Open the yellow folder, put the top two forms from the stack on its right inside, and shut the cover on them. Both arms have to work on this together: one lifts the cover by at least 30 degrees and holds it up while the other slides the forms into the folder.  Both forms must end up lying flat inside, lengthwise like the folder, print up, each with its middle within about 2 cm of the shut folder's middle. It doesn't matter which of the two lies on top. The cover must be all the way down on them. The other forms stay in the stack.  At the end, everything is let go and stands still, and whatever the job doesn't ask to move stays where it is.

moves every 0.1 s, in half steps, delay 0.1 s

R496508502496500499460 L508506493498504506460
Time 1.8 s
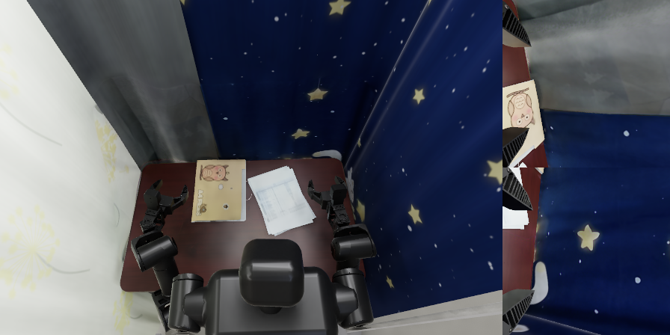C560 R567772394488528595599498513094e579801275 L420771390521526594597503477095e432801272

R490518502491498498460 L515512484497506513460
R483528505488496498460 L527520476495510522460
R481536505484496497464 L536528468493514528460
R477544507480496496478e513492538 L541534461489516532460e442476438
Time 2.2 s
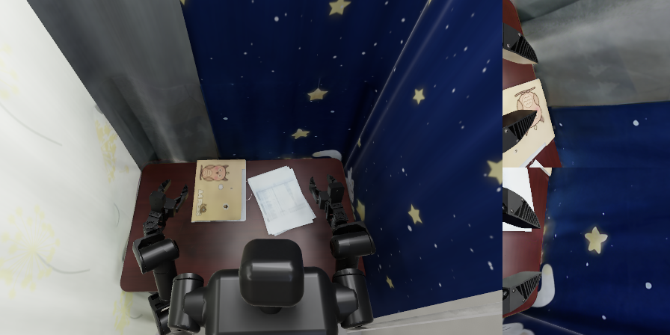C560 R565778394487537592599498515049e580800279 L425774386523532592594516471050e427799266

R475542508480494496487e525490539 L544538458488516534465e438468440
R487546510481496495495 L545538460490518535477
R490546510479498494500 L545538460491518534490
R488550508478496495500e556472542 L544540461491516534500
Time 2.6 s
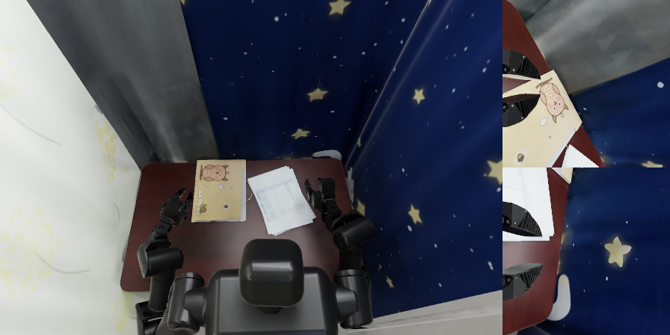C560 R558788395484551584598498520036e587797288 L434782378523545586582538458017e413791255

R493550512478496495500e546472542 L544540461490518535500
R487552513478496495500 L545542460490518535500
R483550512478496495500 L544542461491518534500
R482550509478494495500e520476539 L547544461489518532500
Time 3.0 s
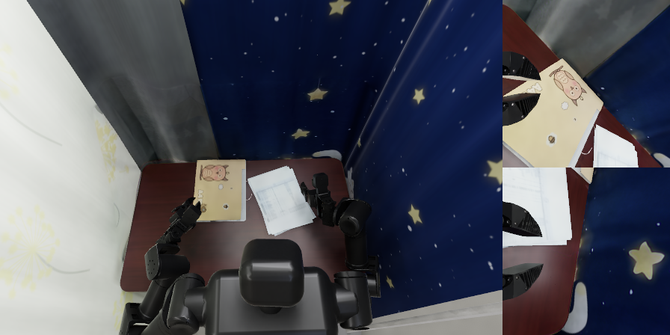C560 R555799397483564575597499523036e593793295 L442790371520556580565554446017e401781254

R487552507478494495500e522476536 L544544461488518534500
R488552508478496495500 L546544462488518534500
R488552508478496495500 L545542467491518534500
R490548510480494496500e516474534 L544544471491520534500e465460595
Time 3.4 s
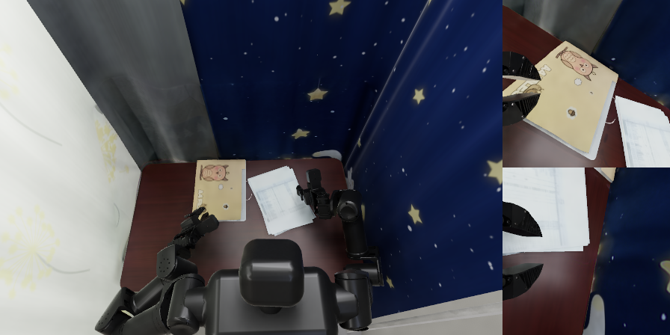C560 R553808398483574565597499526036e595789302 L449798364514566574546562436017e391773263

R494546508481494495500e523472532 L541540474492518529500e481470603
R501528506490498497500 L529530483495512519500
R499518504493500499500 L523528488495512522500
R500516503493500499500e524478512 L523536488494514526500
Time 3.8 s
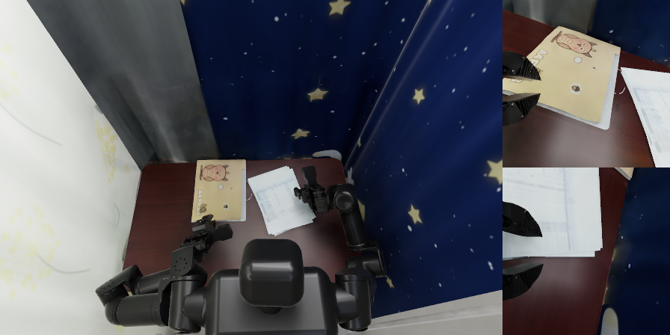C560 R552814399483580557596500528036e598785306 L454805361509570570528566430017e387768277

R500500500500500500500 L500500500500500500500
R500500500500500500500 L500500500500500500500
R493502499
R496504499
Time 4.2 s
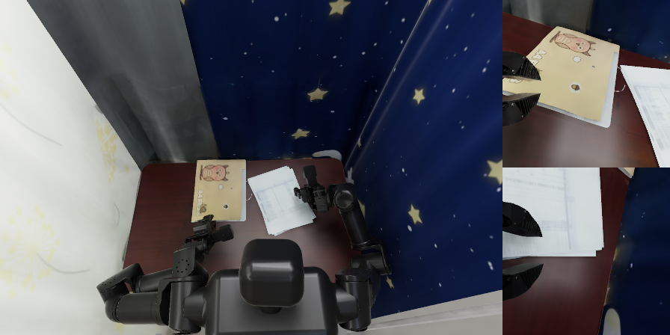C560 R552815400482581556596501528036e600784307 L454805361509570571530566431017e387767278

hold
Re489506501
Re489506501
hold
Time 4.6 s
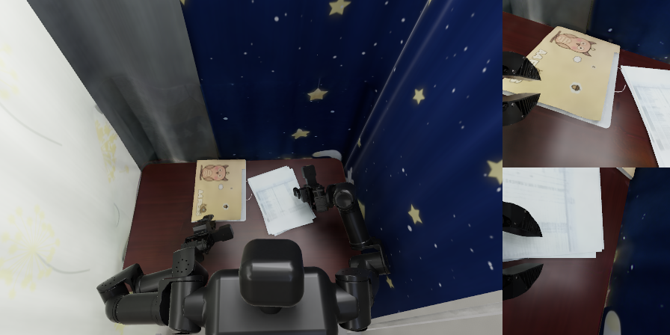C560 R551815400482581556596502529036e599784307 L454805361510570570530565431017e388767278

hold
hold
hold
hold
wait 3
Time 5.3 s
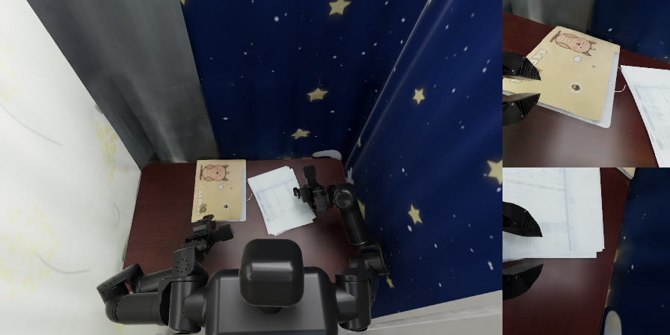C560 R551815400482581556596501528036e599784307 L454805361510570570530565431017e388768278

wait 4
L502510504500502503500
L504520508499502504500
L508530509497506513500
L511534506496508517500
L509526502497506513500e518518522
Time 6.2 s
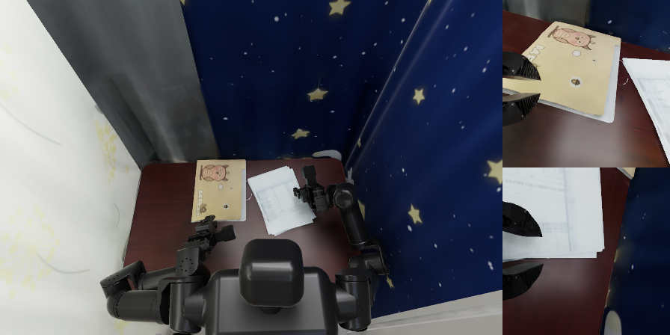C560 R551815399482581556596501528036e599784307 L455811362506573568522566428017e390769282

L509522495497506513500e521526515
L512524489496508515500
L512524489496508515500
L508516496497506513500
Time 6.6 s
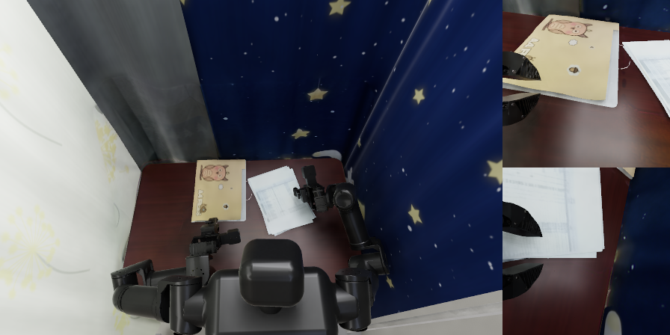C560 R551815399482581556596501528036e599784307 L457815360503575567513566426017e392772285

L504512498498504509500e514518496
L503508497499504507500e511520486
L502512491498502509500
L505512491497504510500
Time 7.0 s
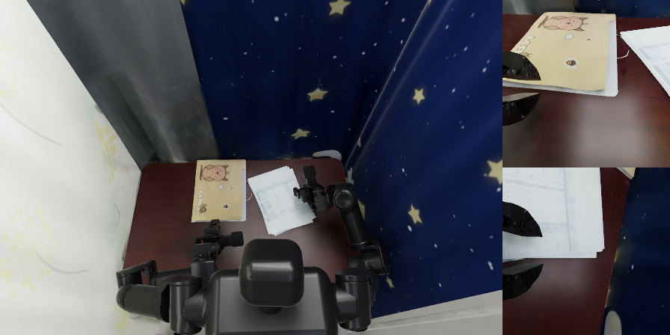C560 R551815399482581556596501528036e599784307 L458817359500576565506565424017e395775286

L507512495497504510500
L503502500e509516482
Le505512478
hold
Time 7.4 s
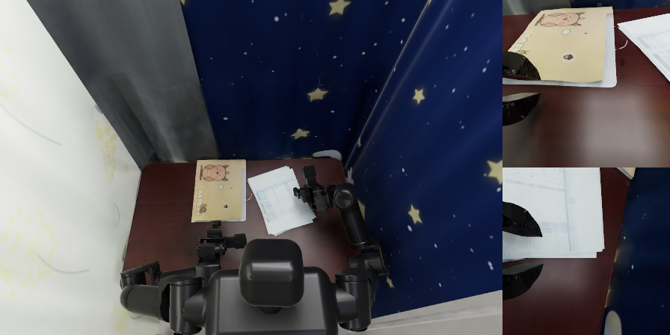C560 R551815399482581556596501528036e599784307 L459818358498577564502564423017e397777285

hold
hold
hold
hold
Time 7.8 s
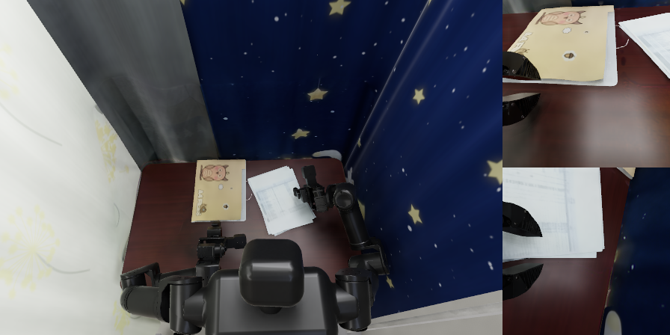C560 R552815400482581556596501529036e600784307 L459818358498577564502564423017e397778285

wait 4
R504504501 L503504503
R506510502498500499500 L505506507
R509512502e532478502 L505508509
R509512502498498499500e542472503 L504506511e510518478
R510510503498498496500 L504504511e513520472
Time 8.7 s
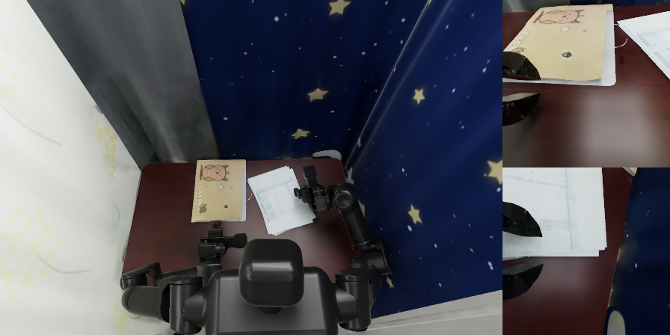C560 R553818400483582555596501529036e603782307 L460819360498576565502565424017e398780284

R502510501 L500512503
R499510502e526480500 L499514502
R497510500e531476500 L499514504
R503512500 L499514507e506512477
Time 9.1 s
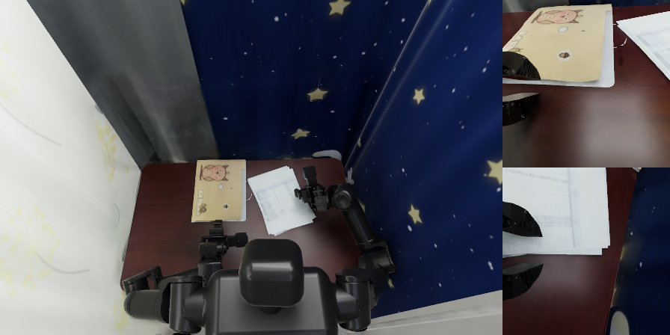C560 R554820400483582555596501529036e606779307 L460821361498576564502565424017e400782280

R497510500 L499514507e509514473
R500510500 L496516505
R498512499e515488497 L498514509
R498514499e517486498 L500512510
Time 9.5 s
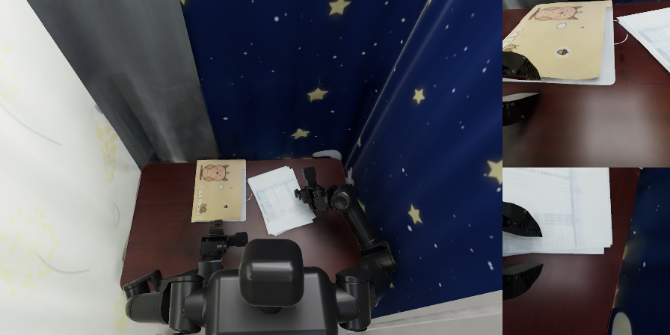C560 R554822400483582555596501528036e608778306 L460824362498577564502564423017e401783278

R498512499 L499512507e507508485
R500500500 L500500500
R500500500 L500500500500500500500
hold
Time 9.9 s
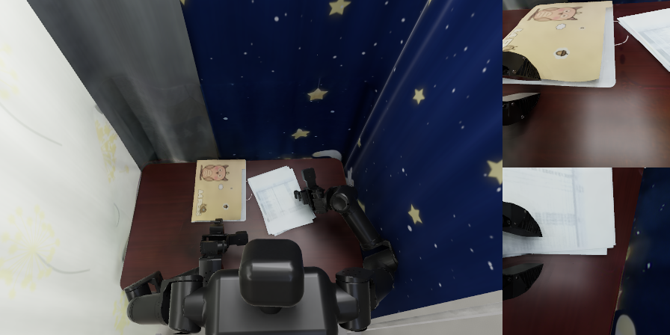C560 R553823400483582555596501529036e610777306 L460824363498576565502565424016e402784277

hold
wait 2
R499500502 L499496502
R499500504 L498490506497500500500
L498492506
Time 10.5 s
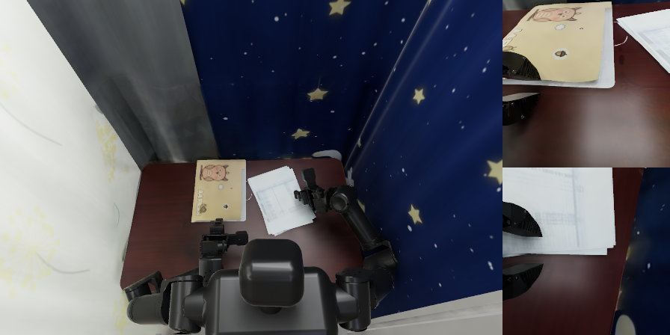C560 R553823400483582555596501529036e610777306 L460823364498577564502564423016e402784277

L500492513
R497500503 L500496513
R499500504 L499498517e507506498
L498498519e508508499
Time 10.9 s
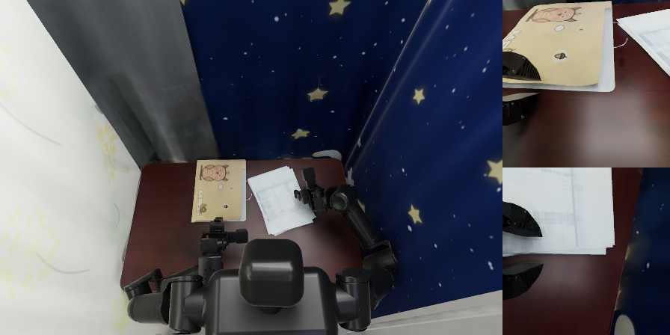C560 R553823401483582555596501529036e610776307 L461823366498577564501564423016e402785279

R499500504 L497500516
R499500504e506490505 L499500517
R499500504e507490503 L500498516
R502500504 L499496517
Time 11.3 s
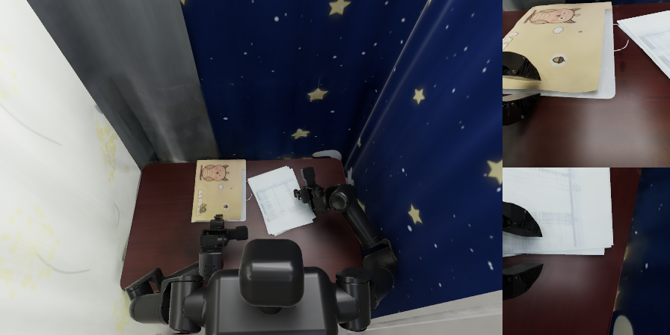C560 R553823402483582555596501529036e610776308 L460823368498577564502564423016e403785279

R501500506 L499498517
L500496513
R499504502 L499498507
R500508500 L499500507
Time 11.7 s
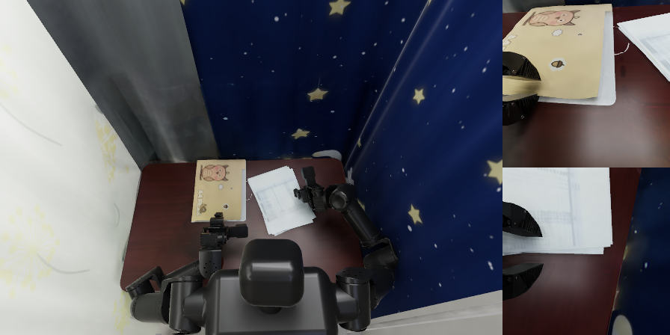C560 R553823402483582555596500529036e610775308 L460823370498577564502564423016e404785280

R500512500 L499500507
R500516497
R500500500 L500500500
R500500500500500500500
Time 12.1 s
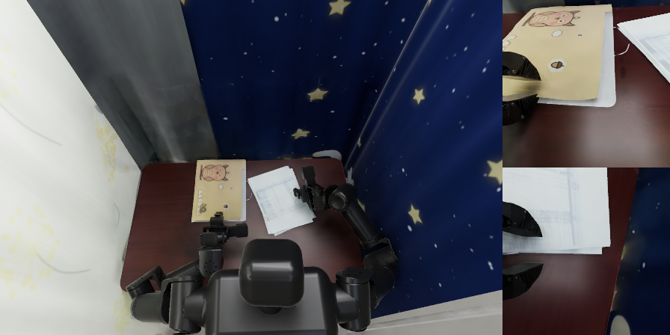C560 R553824403483581555596501529036e610775308 L460823371498577564502564423016e404786280

hold
hold
hold
hold
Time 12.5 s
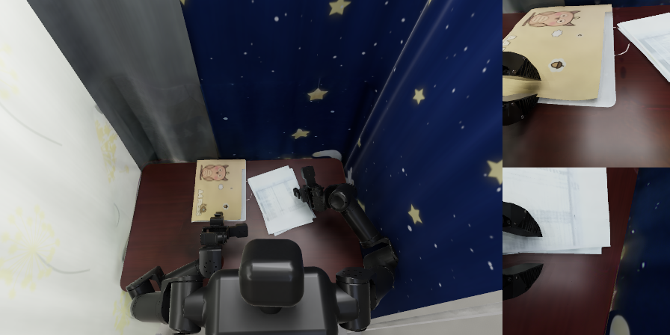C560 R553824403483581556596501529036e610775308 L460823371498577564502564423016e404786280

R502496491498500499464 L500500500500500500483
R504492485498500499464 L500500500500500500483
R506494492500500497474 L501494496515500494489
R503498497498500499492 L503492490529500490490
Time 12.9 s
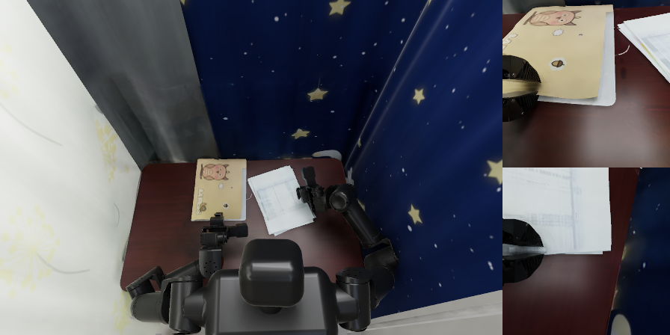C560 R553823401484582555596500529009e610775308 L461822371500570571504571430008e403785276

R500500500500500500492 L499496482530498488492
R499498502500500500492 L500494484530498488493
R499494502 L497490487532496490495
R499490502 L496488489533496488495
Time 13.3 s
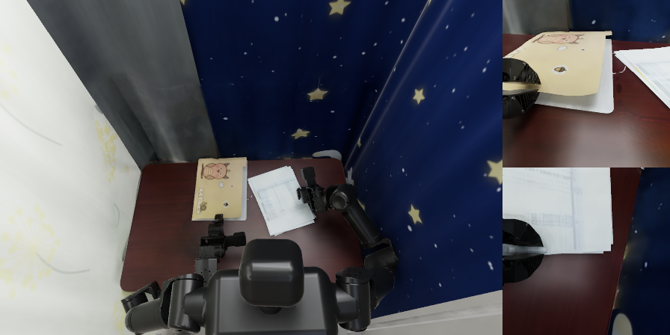C560 R553823401484582554596500529009e610775308 L461820370503550586511586449004e401784264

R500488503 L495488491531496484500
R501486506 L493484492529494483496
R501488506 L491478492529492480497
R499492504 L489478494528492479497
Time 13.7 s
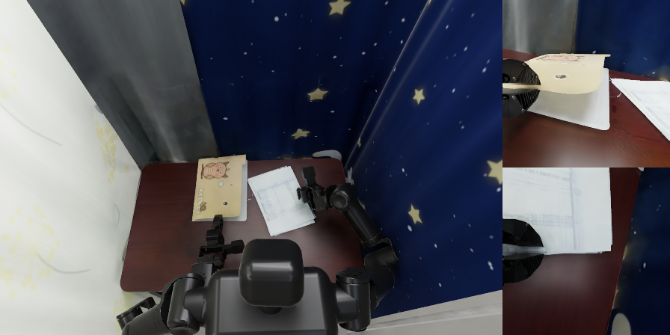C560 R553821401484582554596500529009e610775308 L460816369505531595524592468003e401783254

R500496503 L483474496521492474497
R499496504e509492502 L480468496514494467498
R500496503e509490502 L474464497506496464498
R500496503 L471462497502498463498
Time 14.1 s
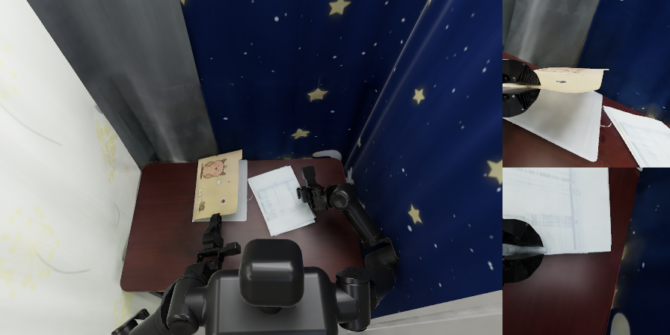C560 R554821401484582555596500529009e611774308 L457808369508518598549585480002e401778244

L468464498499500463498
L466468498499500463498
L476482498499498479498
L476486498499498482498
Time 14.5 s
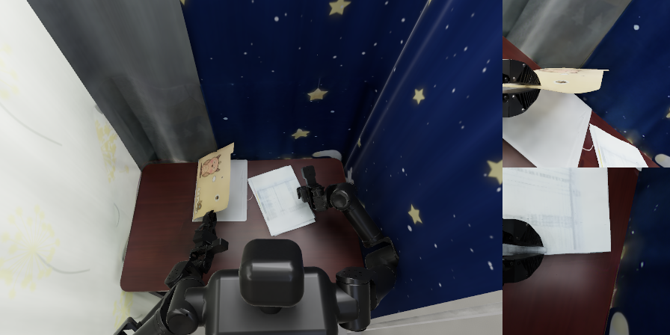C560 R553821402484582555596500529009e611774309 L452802369512516598567572480002e400774238

L478484498499500476498
L476486498499500479498
L484494497500500487498
L486496499499500489498
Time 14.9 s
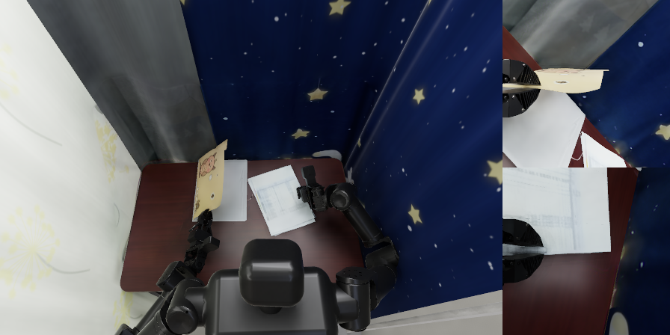C560 R553821402484582555596500529009e611773309 L449799369514514598575563480002e400772235

L486496499499500489498
L484496497499498489498
L484496497499498489498
L486496499499500486498
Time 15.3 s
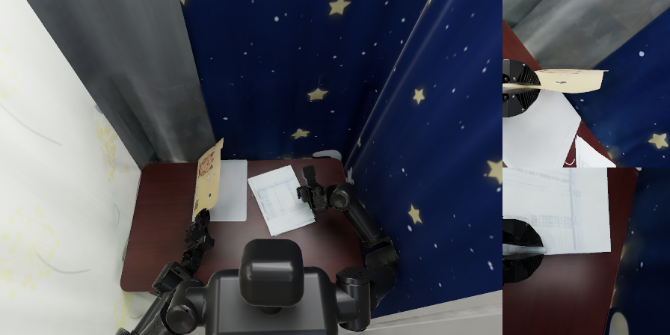C560 R553821402484582555596500529009e611773309 L447798369515513598581556480002e401771232

L486498499499500489498
L491502498
L497504497
L498506499
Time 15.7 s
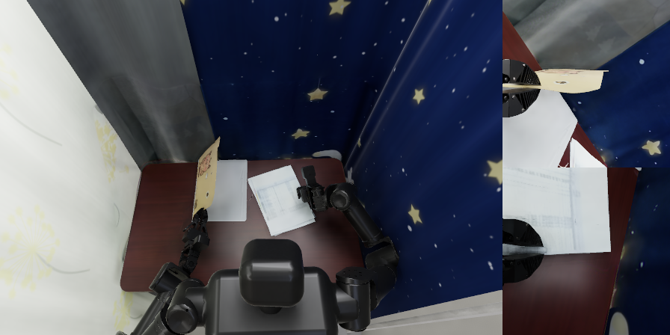C560 R553821402484582555596500529009e610774309 L445797369516512598583552480002e402771231

L498506499
L497504497
L498504499
L498506499
L498504499
L498504499
L498504499
R476500501500504500492
R450500501500506500492
R426502502500506503492
R427502505499508502492
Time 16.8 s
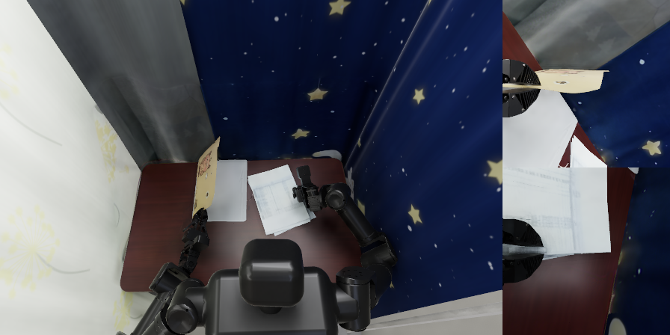C560 R544820402487582556597499524009e604777312 L445797369516512598583552480002e402771231

R423502502499508502492
R452502502
R452502502500506500492
R441502509500510500492
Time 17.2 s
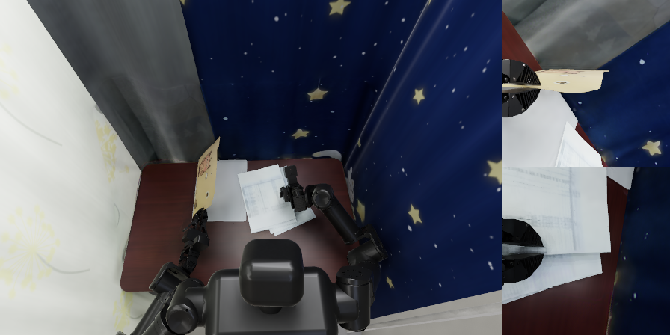C560 R535820403490582557598499518009e595780315 L445797369516512598583552480002e402771231

R418504503499506502492
R455502502
R453502504499504502492
R441502509500510500492
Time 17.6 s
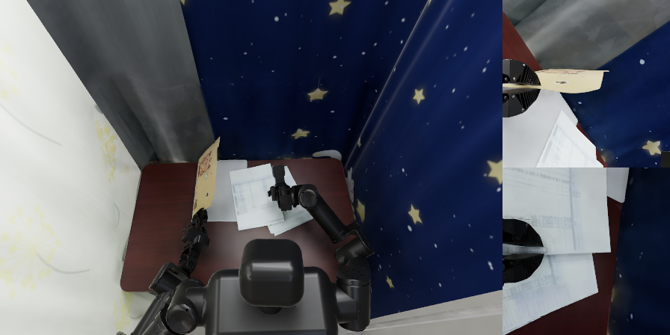C560 R523821404492582557599500514009e585782318 L445797369516512598583552480002e402771231

R421502506499508502492
R452502502
R457504506500506500492
R441504509501510498492e458486523
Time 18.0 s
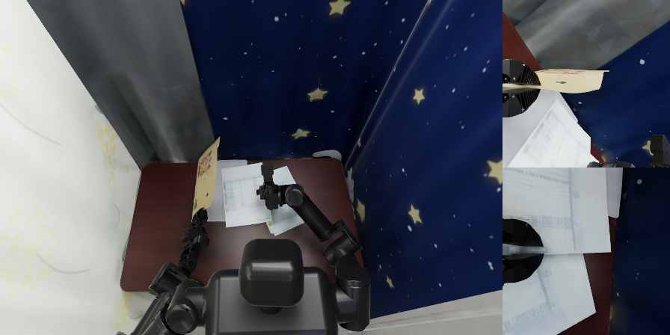C560 R512821406495582557600500508009e575782321 L445797369516512598583552480002e402771231

R419504504499506502492e451480529
R457502506
R458502504500504497492
R450504508501508498492
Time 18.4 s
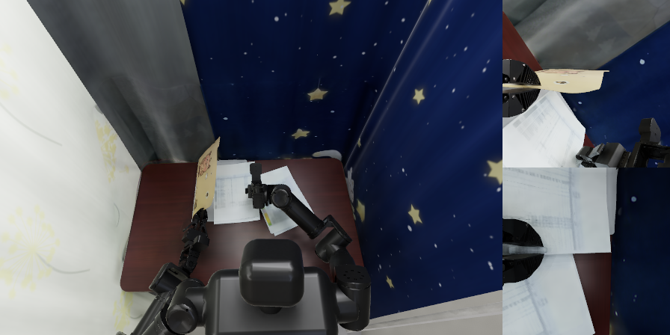C560 R499821407498582558600500503009e566779325 L445797369516512598583552480002e402771231

R439504502499506502492e461476523
R458506504e477472525
R475502508503502497492
R475502503501504498492
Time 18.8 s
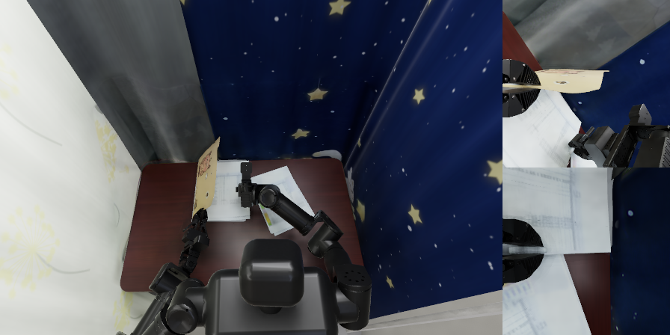C560 R491822408500582558600500501009e560776328 L445797369516512598583552480002e402771231

R476504501
R479502501e495476519
R485502503e501474521
R489500507501502498492
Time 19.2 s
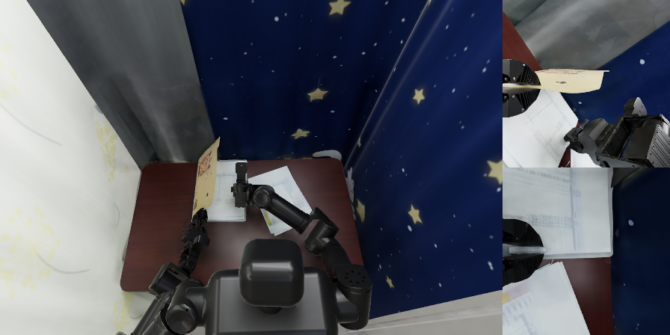C560 R486822409500582558600500499009e557773330 L445797369516512598583552480002e402771231

R487504503
R483504499
R489502501
R493500502e500482513
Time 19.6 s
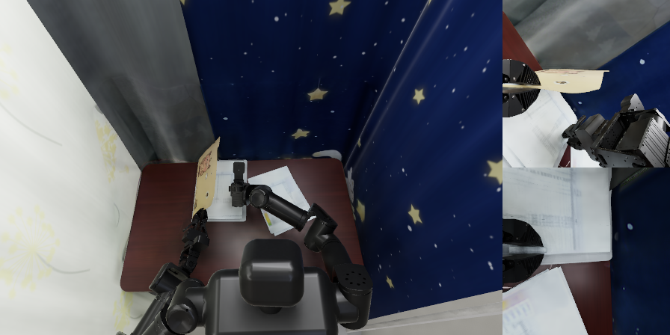C560 R484822409501582557600501498009e557770332 L445797369516512598583552480002e402771231

Re501488508
hold
hold
hold
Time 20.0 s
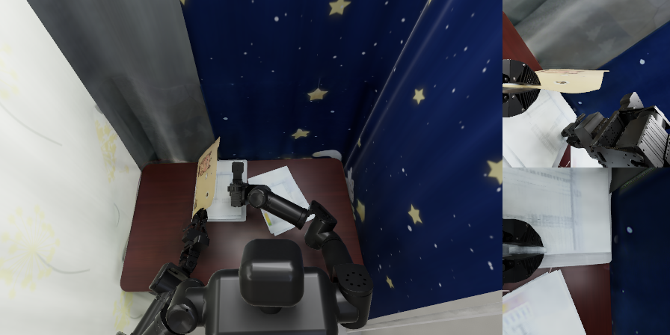C560 R484822409501582557600500498009e557769333 L445797369516512598583552480002e402771231

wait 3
R500498500500502500522
R500498500500502500522
R503490497500500500518
R507480495500500500507e517482514
R525462492e542478518 L508508499500500510498
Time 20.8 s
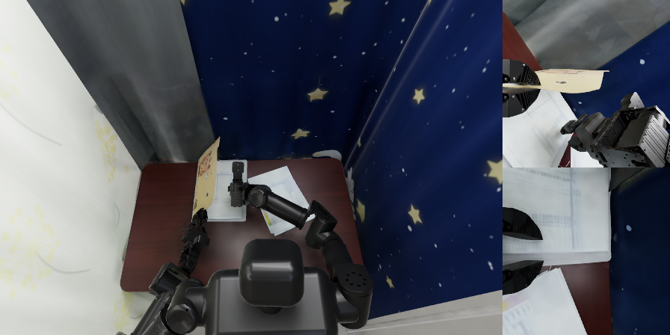C560 R485820408501582557600500497029e560768334 L445797369516512598582553480002e402771232

R545448492 L518514499499500520498
R535456492 L520512501499500517498
R536462490 L520514501499500517498
R548460488e561478508 L523518500500500523498
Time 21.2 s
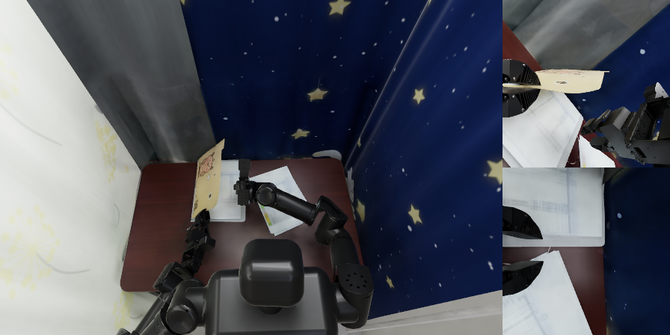C560 R492813406501582557600500498029e569765336 L448800368514515598575563480002e401772234

R561458488e572472509 L527518501498500524498
R536470493 L520510501499502514498
R534476489 L520512501500502516498
R549474483 L526520500500502526498
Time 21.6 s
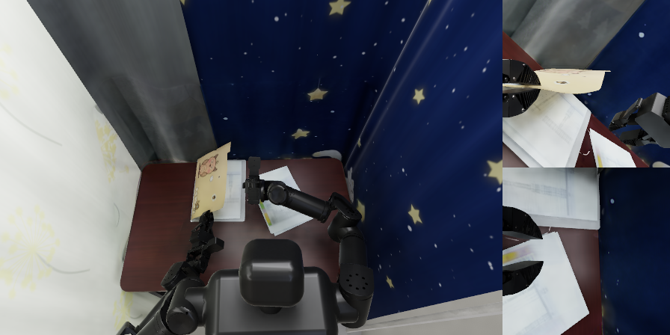C560 R504806404501582557600500497029e581761336 L452804368510518598562576480002e401775238

R554474490e558472498 L526518500500502523498
R541480487e551468500 L527522501501502527498
R540480489 L532530502501502534498
R523490493 L533534501497504536498
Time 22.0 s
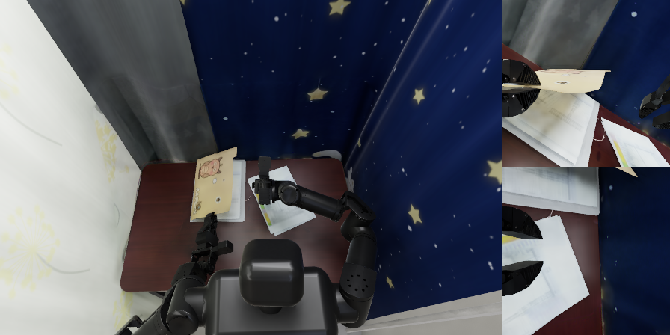C560 R513802402501582557600500497029e588758336 L455809368506519598546587480002e401778243

R505496497 L530532501494506533498
Re505474509 L522518502495504519498
Re508466512 L519514502493504515498
R503496503 L519516502491506518498
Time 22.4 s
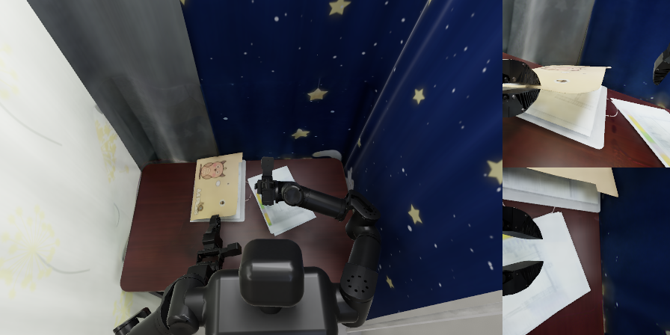C560 R513802402501582557600500497029e591755336 L458815368503526597528593475003e402782249

L517516501490506515498
L514512501492506514498
Re505468509 L513510503493504512498
Re506462512 L513510503493504512498
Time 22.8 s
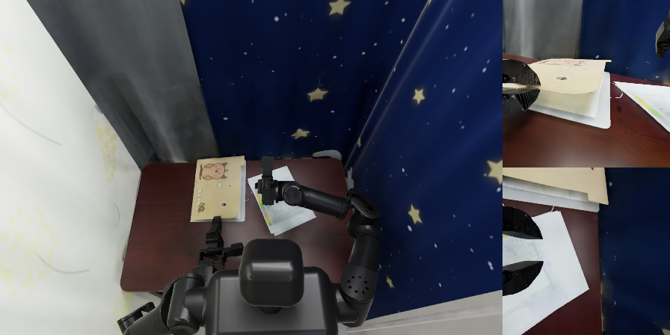C560 R513802401501582557600501497029e592753336 L459819368502533594516593467003e403784254

R506496502 L512504502495504506498
L512504502496502505498
L510506503495502509498
Re502474507 L510504503498502506498
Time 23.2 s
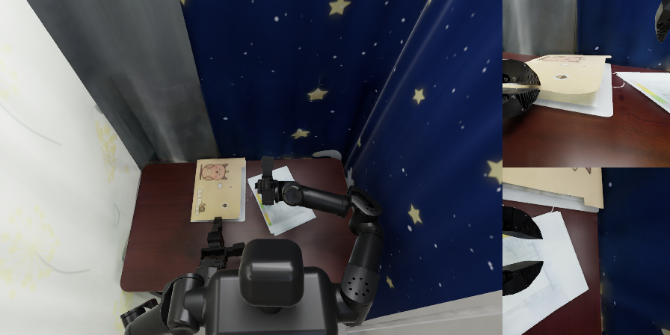C560 R513802402501582557600500498029e592750338 L459821368500537593510592463003e403785257

Re502474507 L509498502
L507494501
L509494502
L507494503
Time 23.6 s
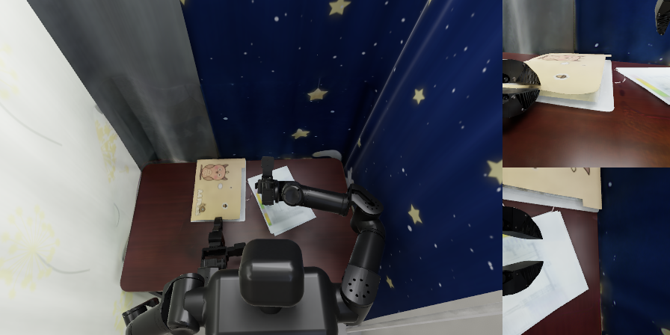C560 R513802402501582558600500497029e593747338 L460821368499537593509592463003e404786258

L507494503
L506496502
L504496501
L503496500
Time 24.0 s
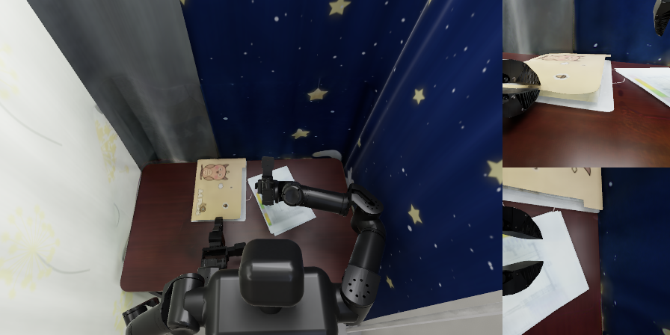C560 R513802402501582557600500497029e593747338 L460821368500537593509592463003e404786258

hold
hold
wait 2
L500498497500500500514
L499498494500500500514
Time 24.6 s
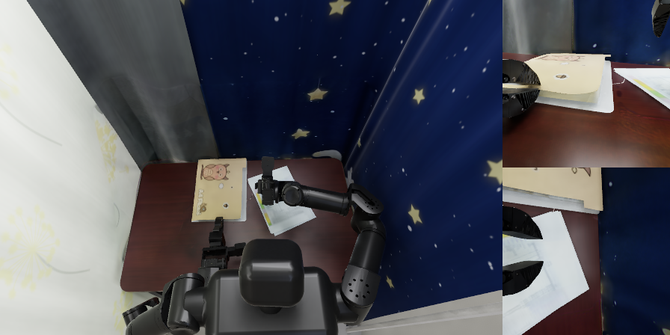C560 R513802402501582557600500497029e593747338 L461821368501537593509592463007e404785257

L497496482500500500512
L495494471500500500505
L497476469
L496460473
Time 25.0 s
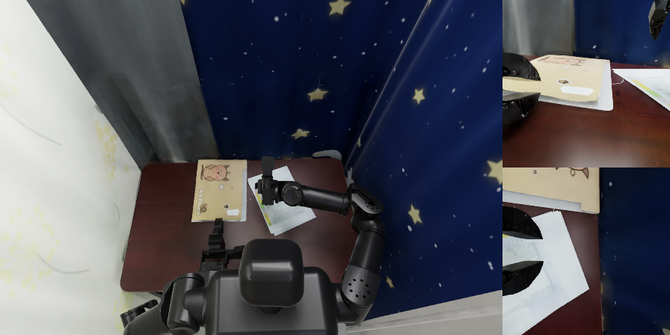C560 R513802402501582557600500497029e593747338 L460818364501537593509593463015e402784256

L498454483
L499454489
L498472496
L499490502
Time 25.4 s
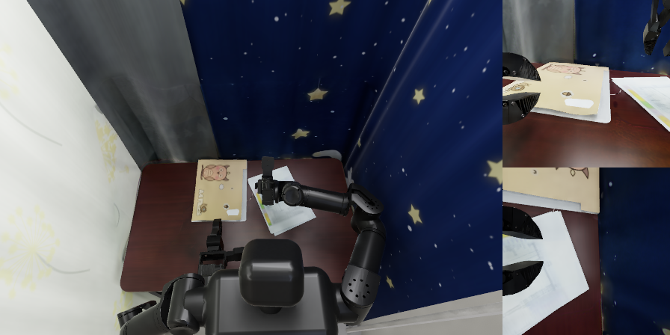C560 R513802402501582557600500497029e593747338 L460810361501537593509592463015e400782256

hold
hold
hold
hold
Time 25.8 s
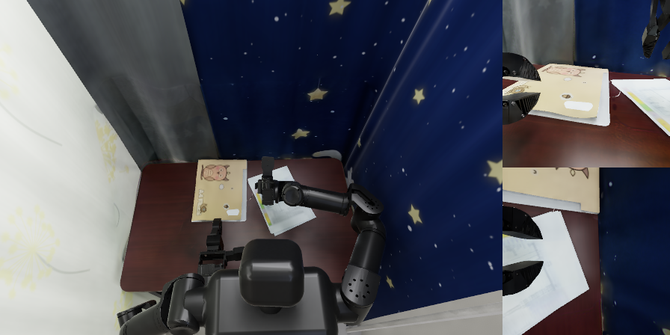C560 R513802402501582557600500497029e593747338 L460810361501537593509592463015e400782256

hold
hold
hold
hold
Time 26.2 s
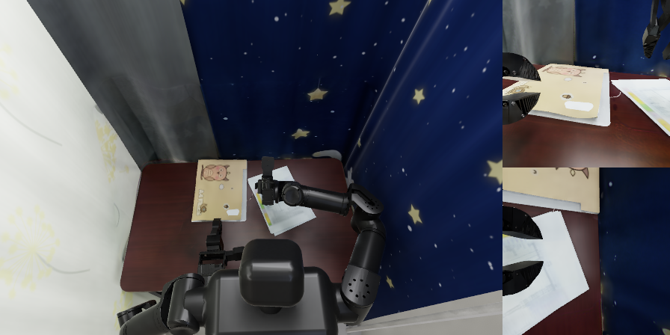C560 R513802402501582557600500497029e593747338 L460810362501537593509592463015e400782256

hold
hold
hold
hold
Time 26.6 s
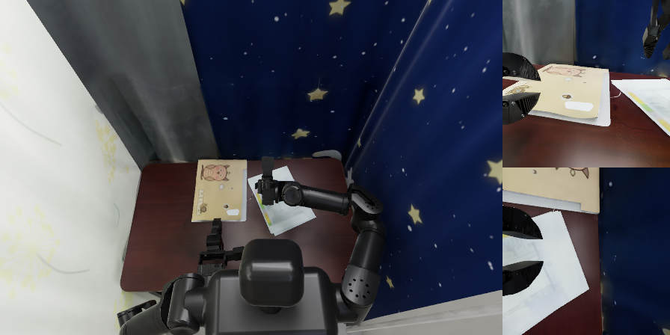C560 R513802402501582557600500497029e593747338 L460810362501537593509592463015e400782256

done
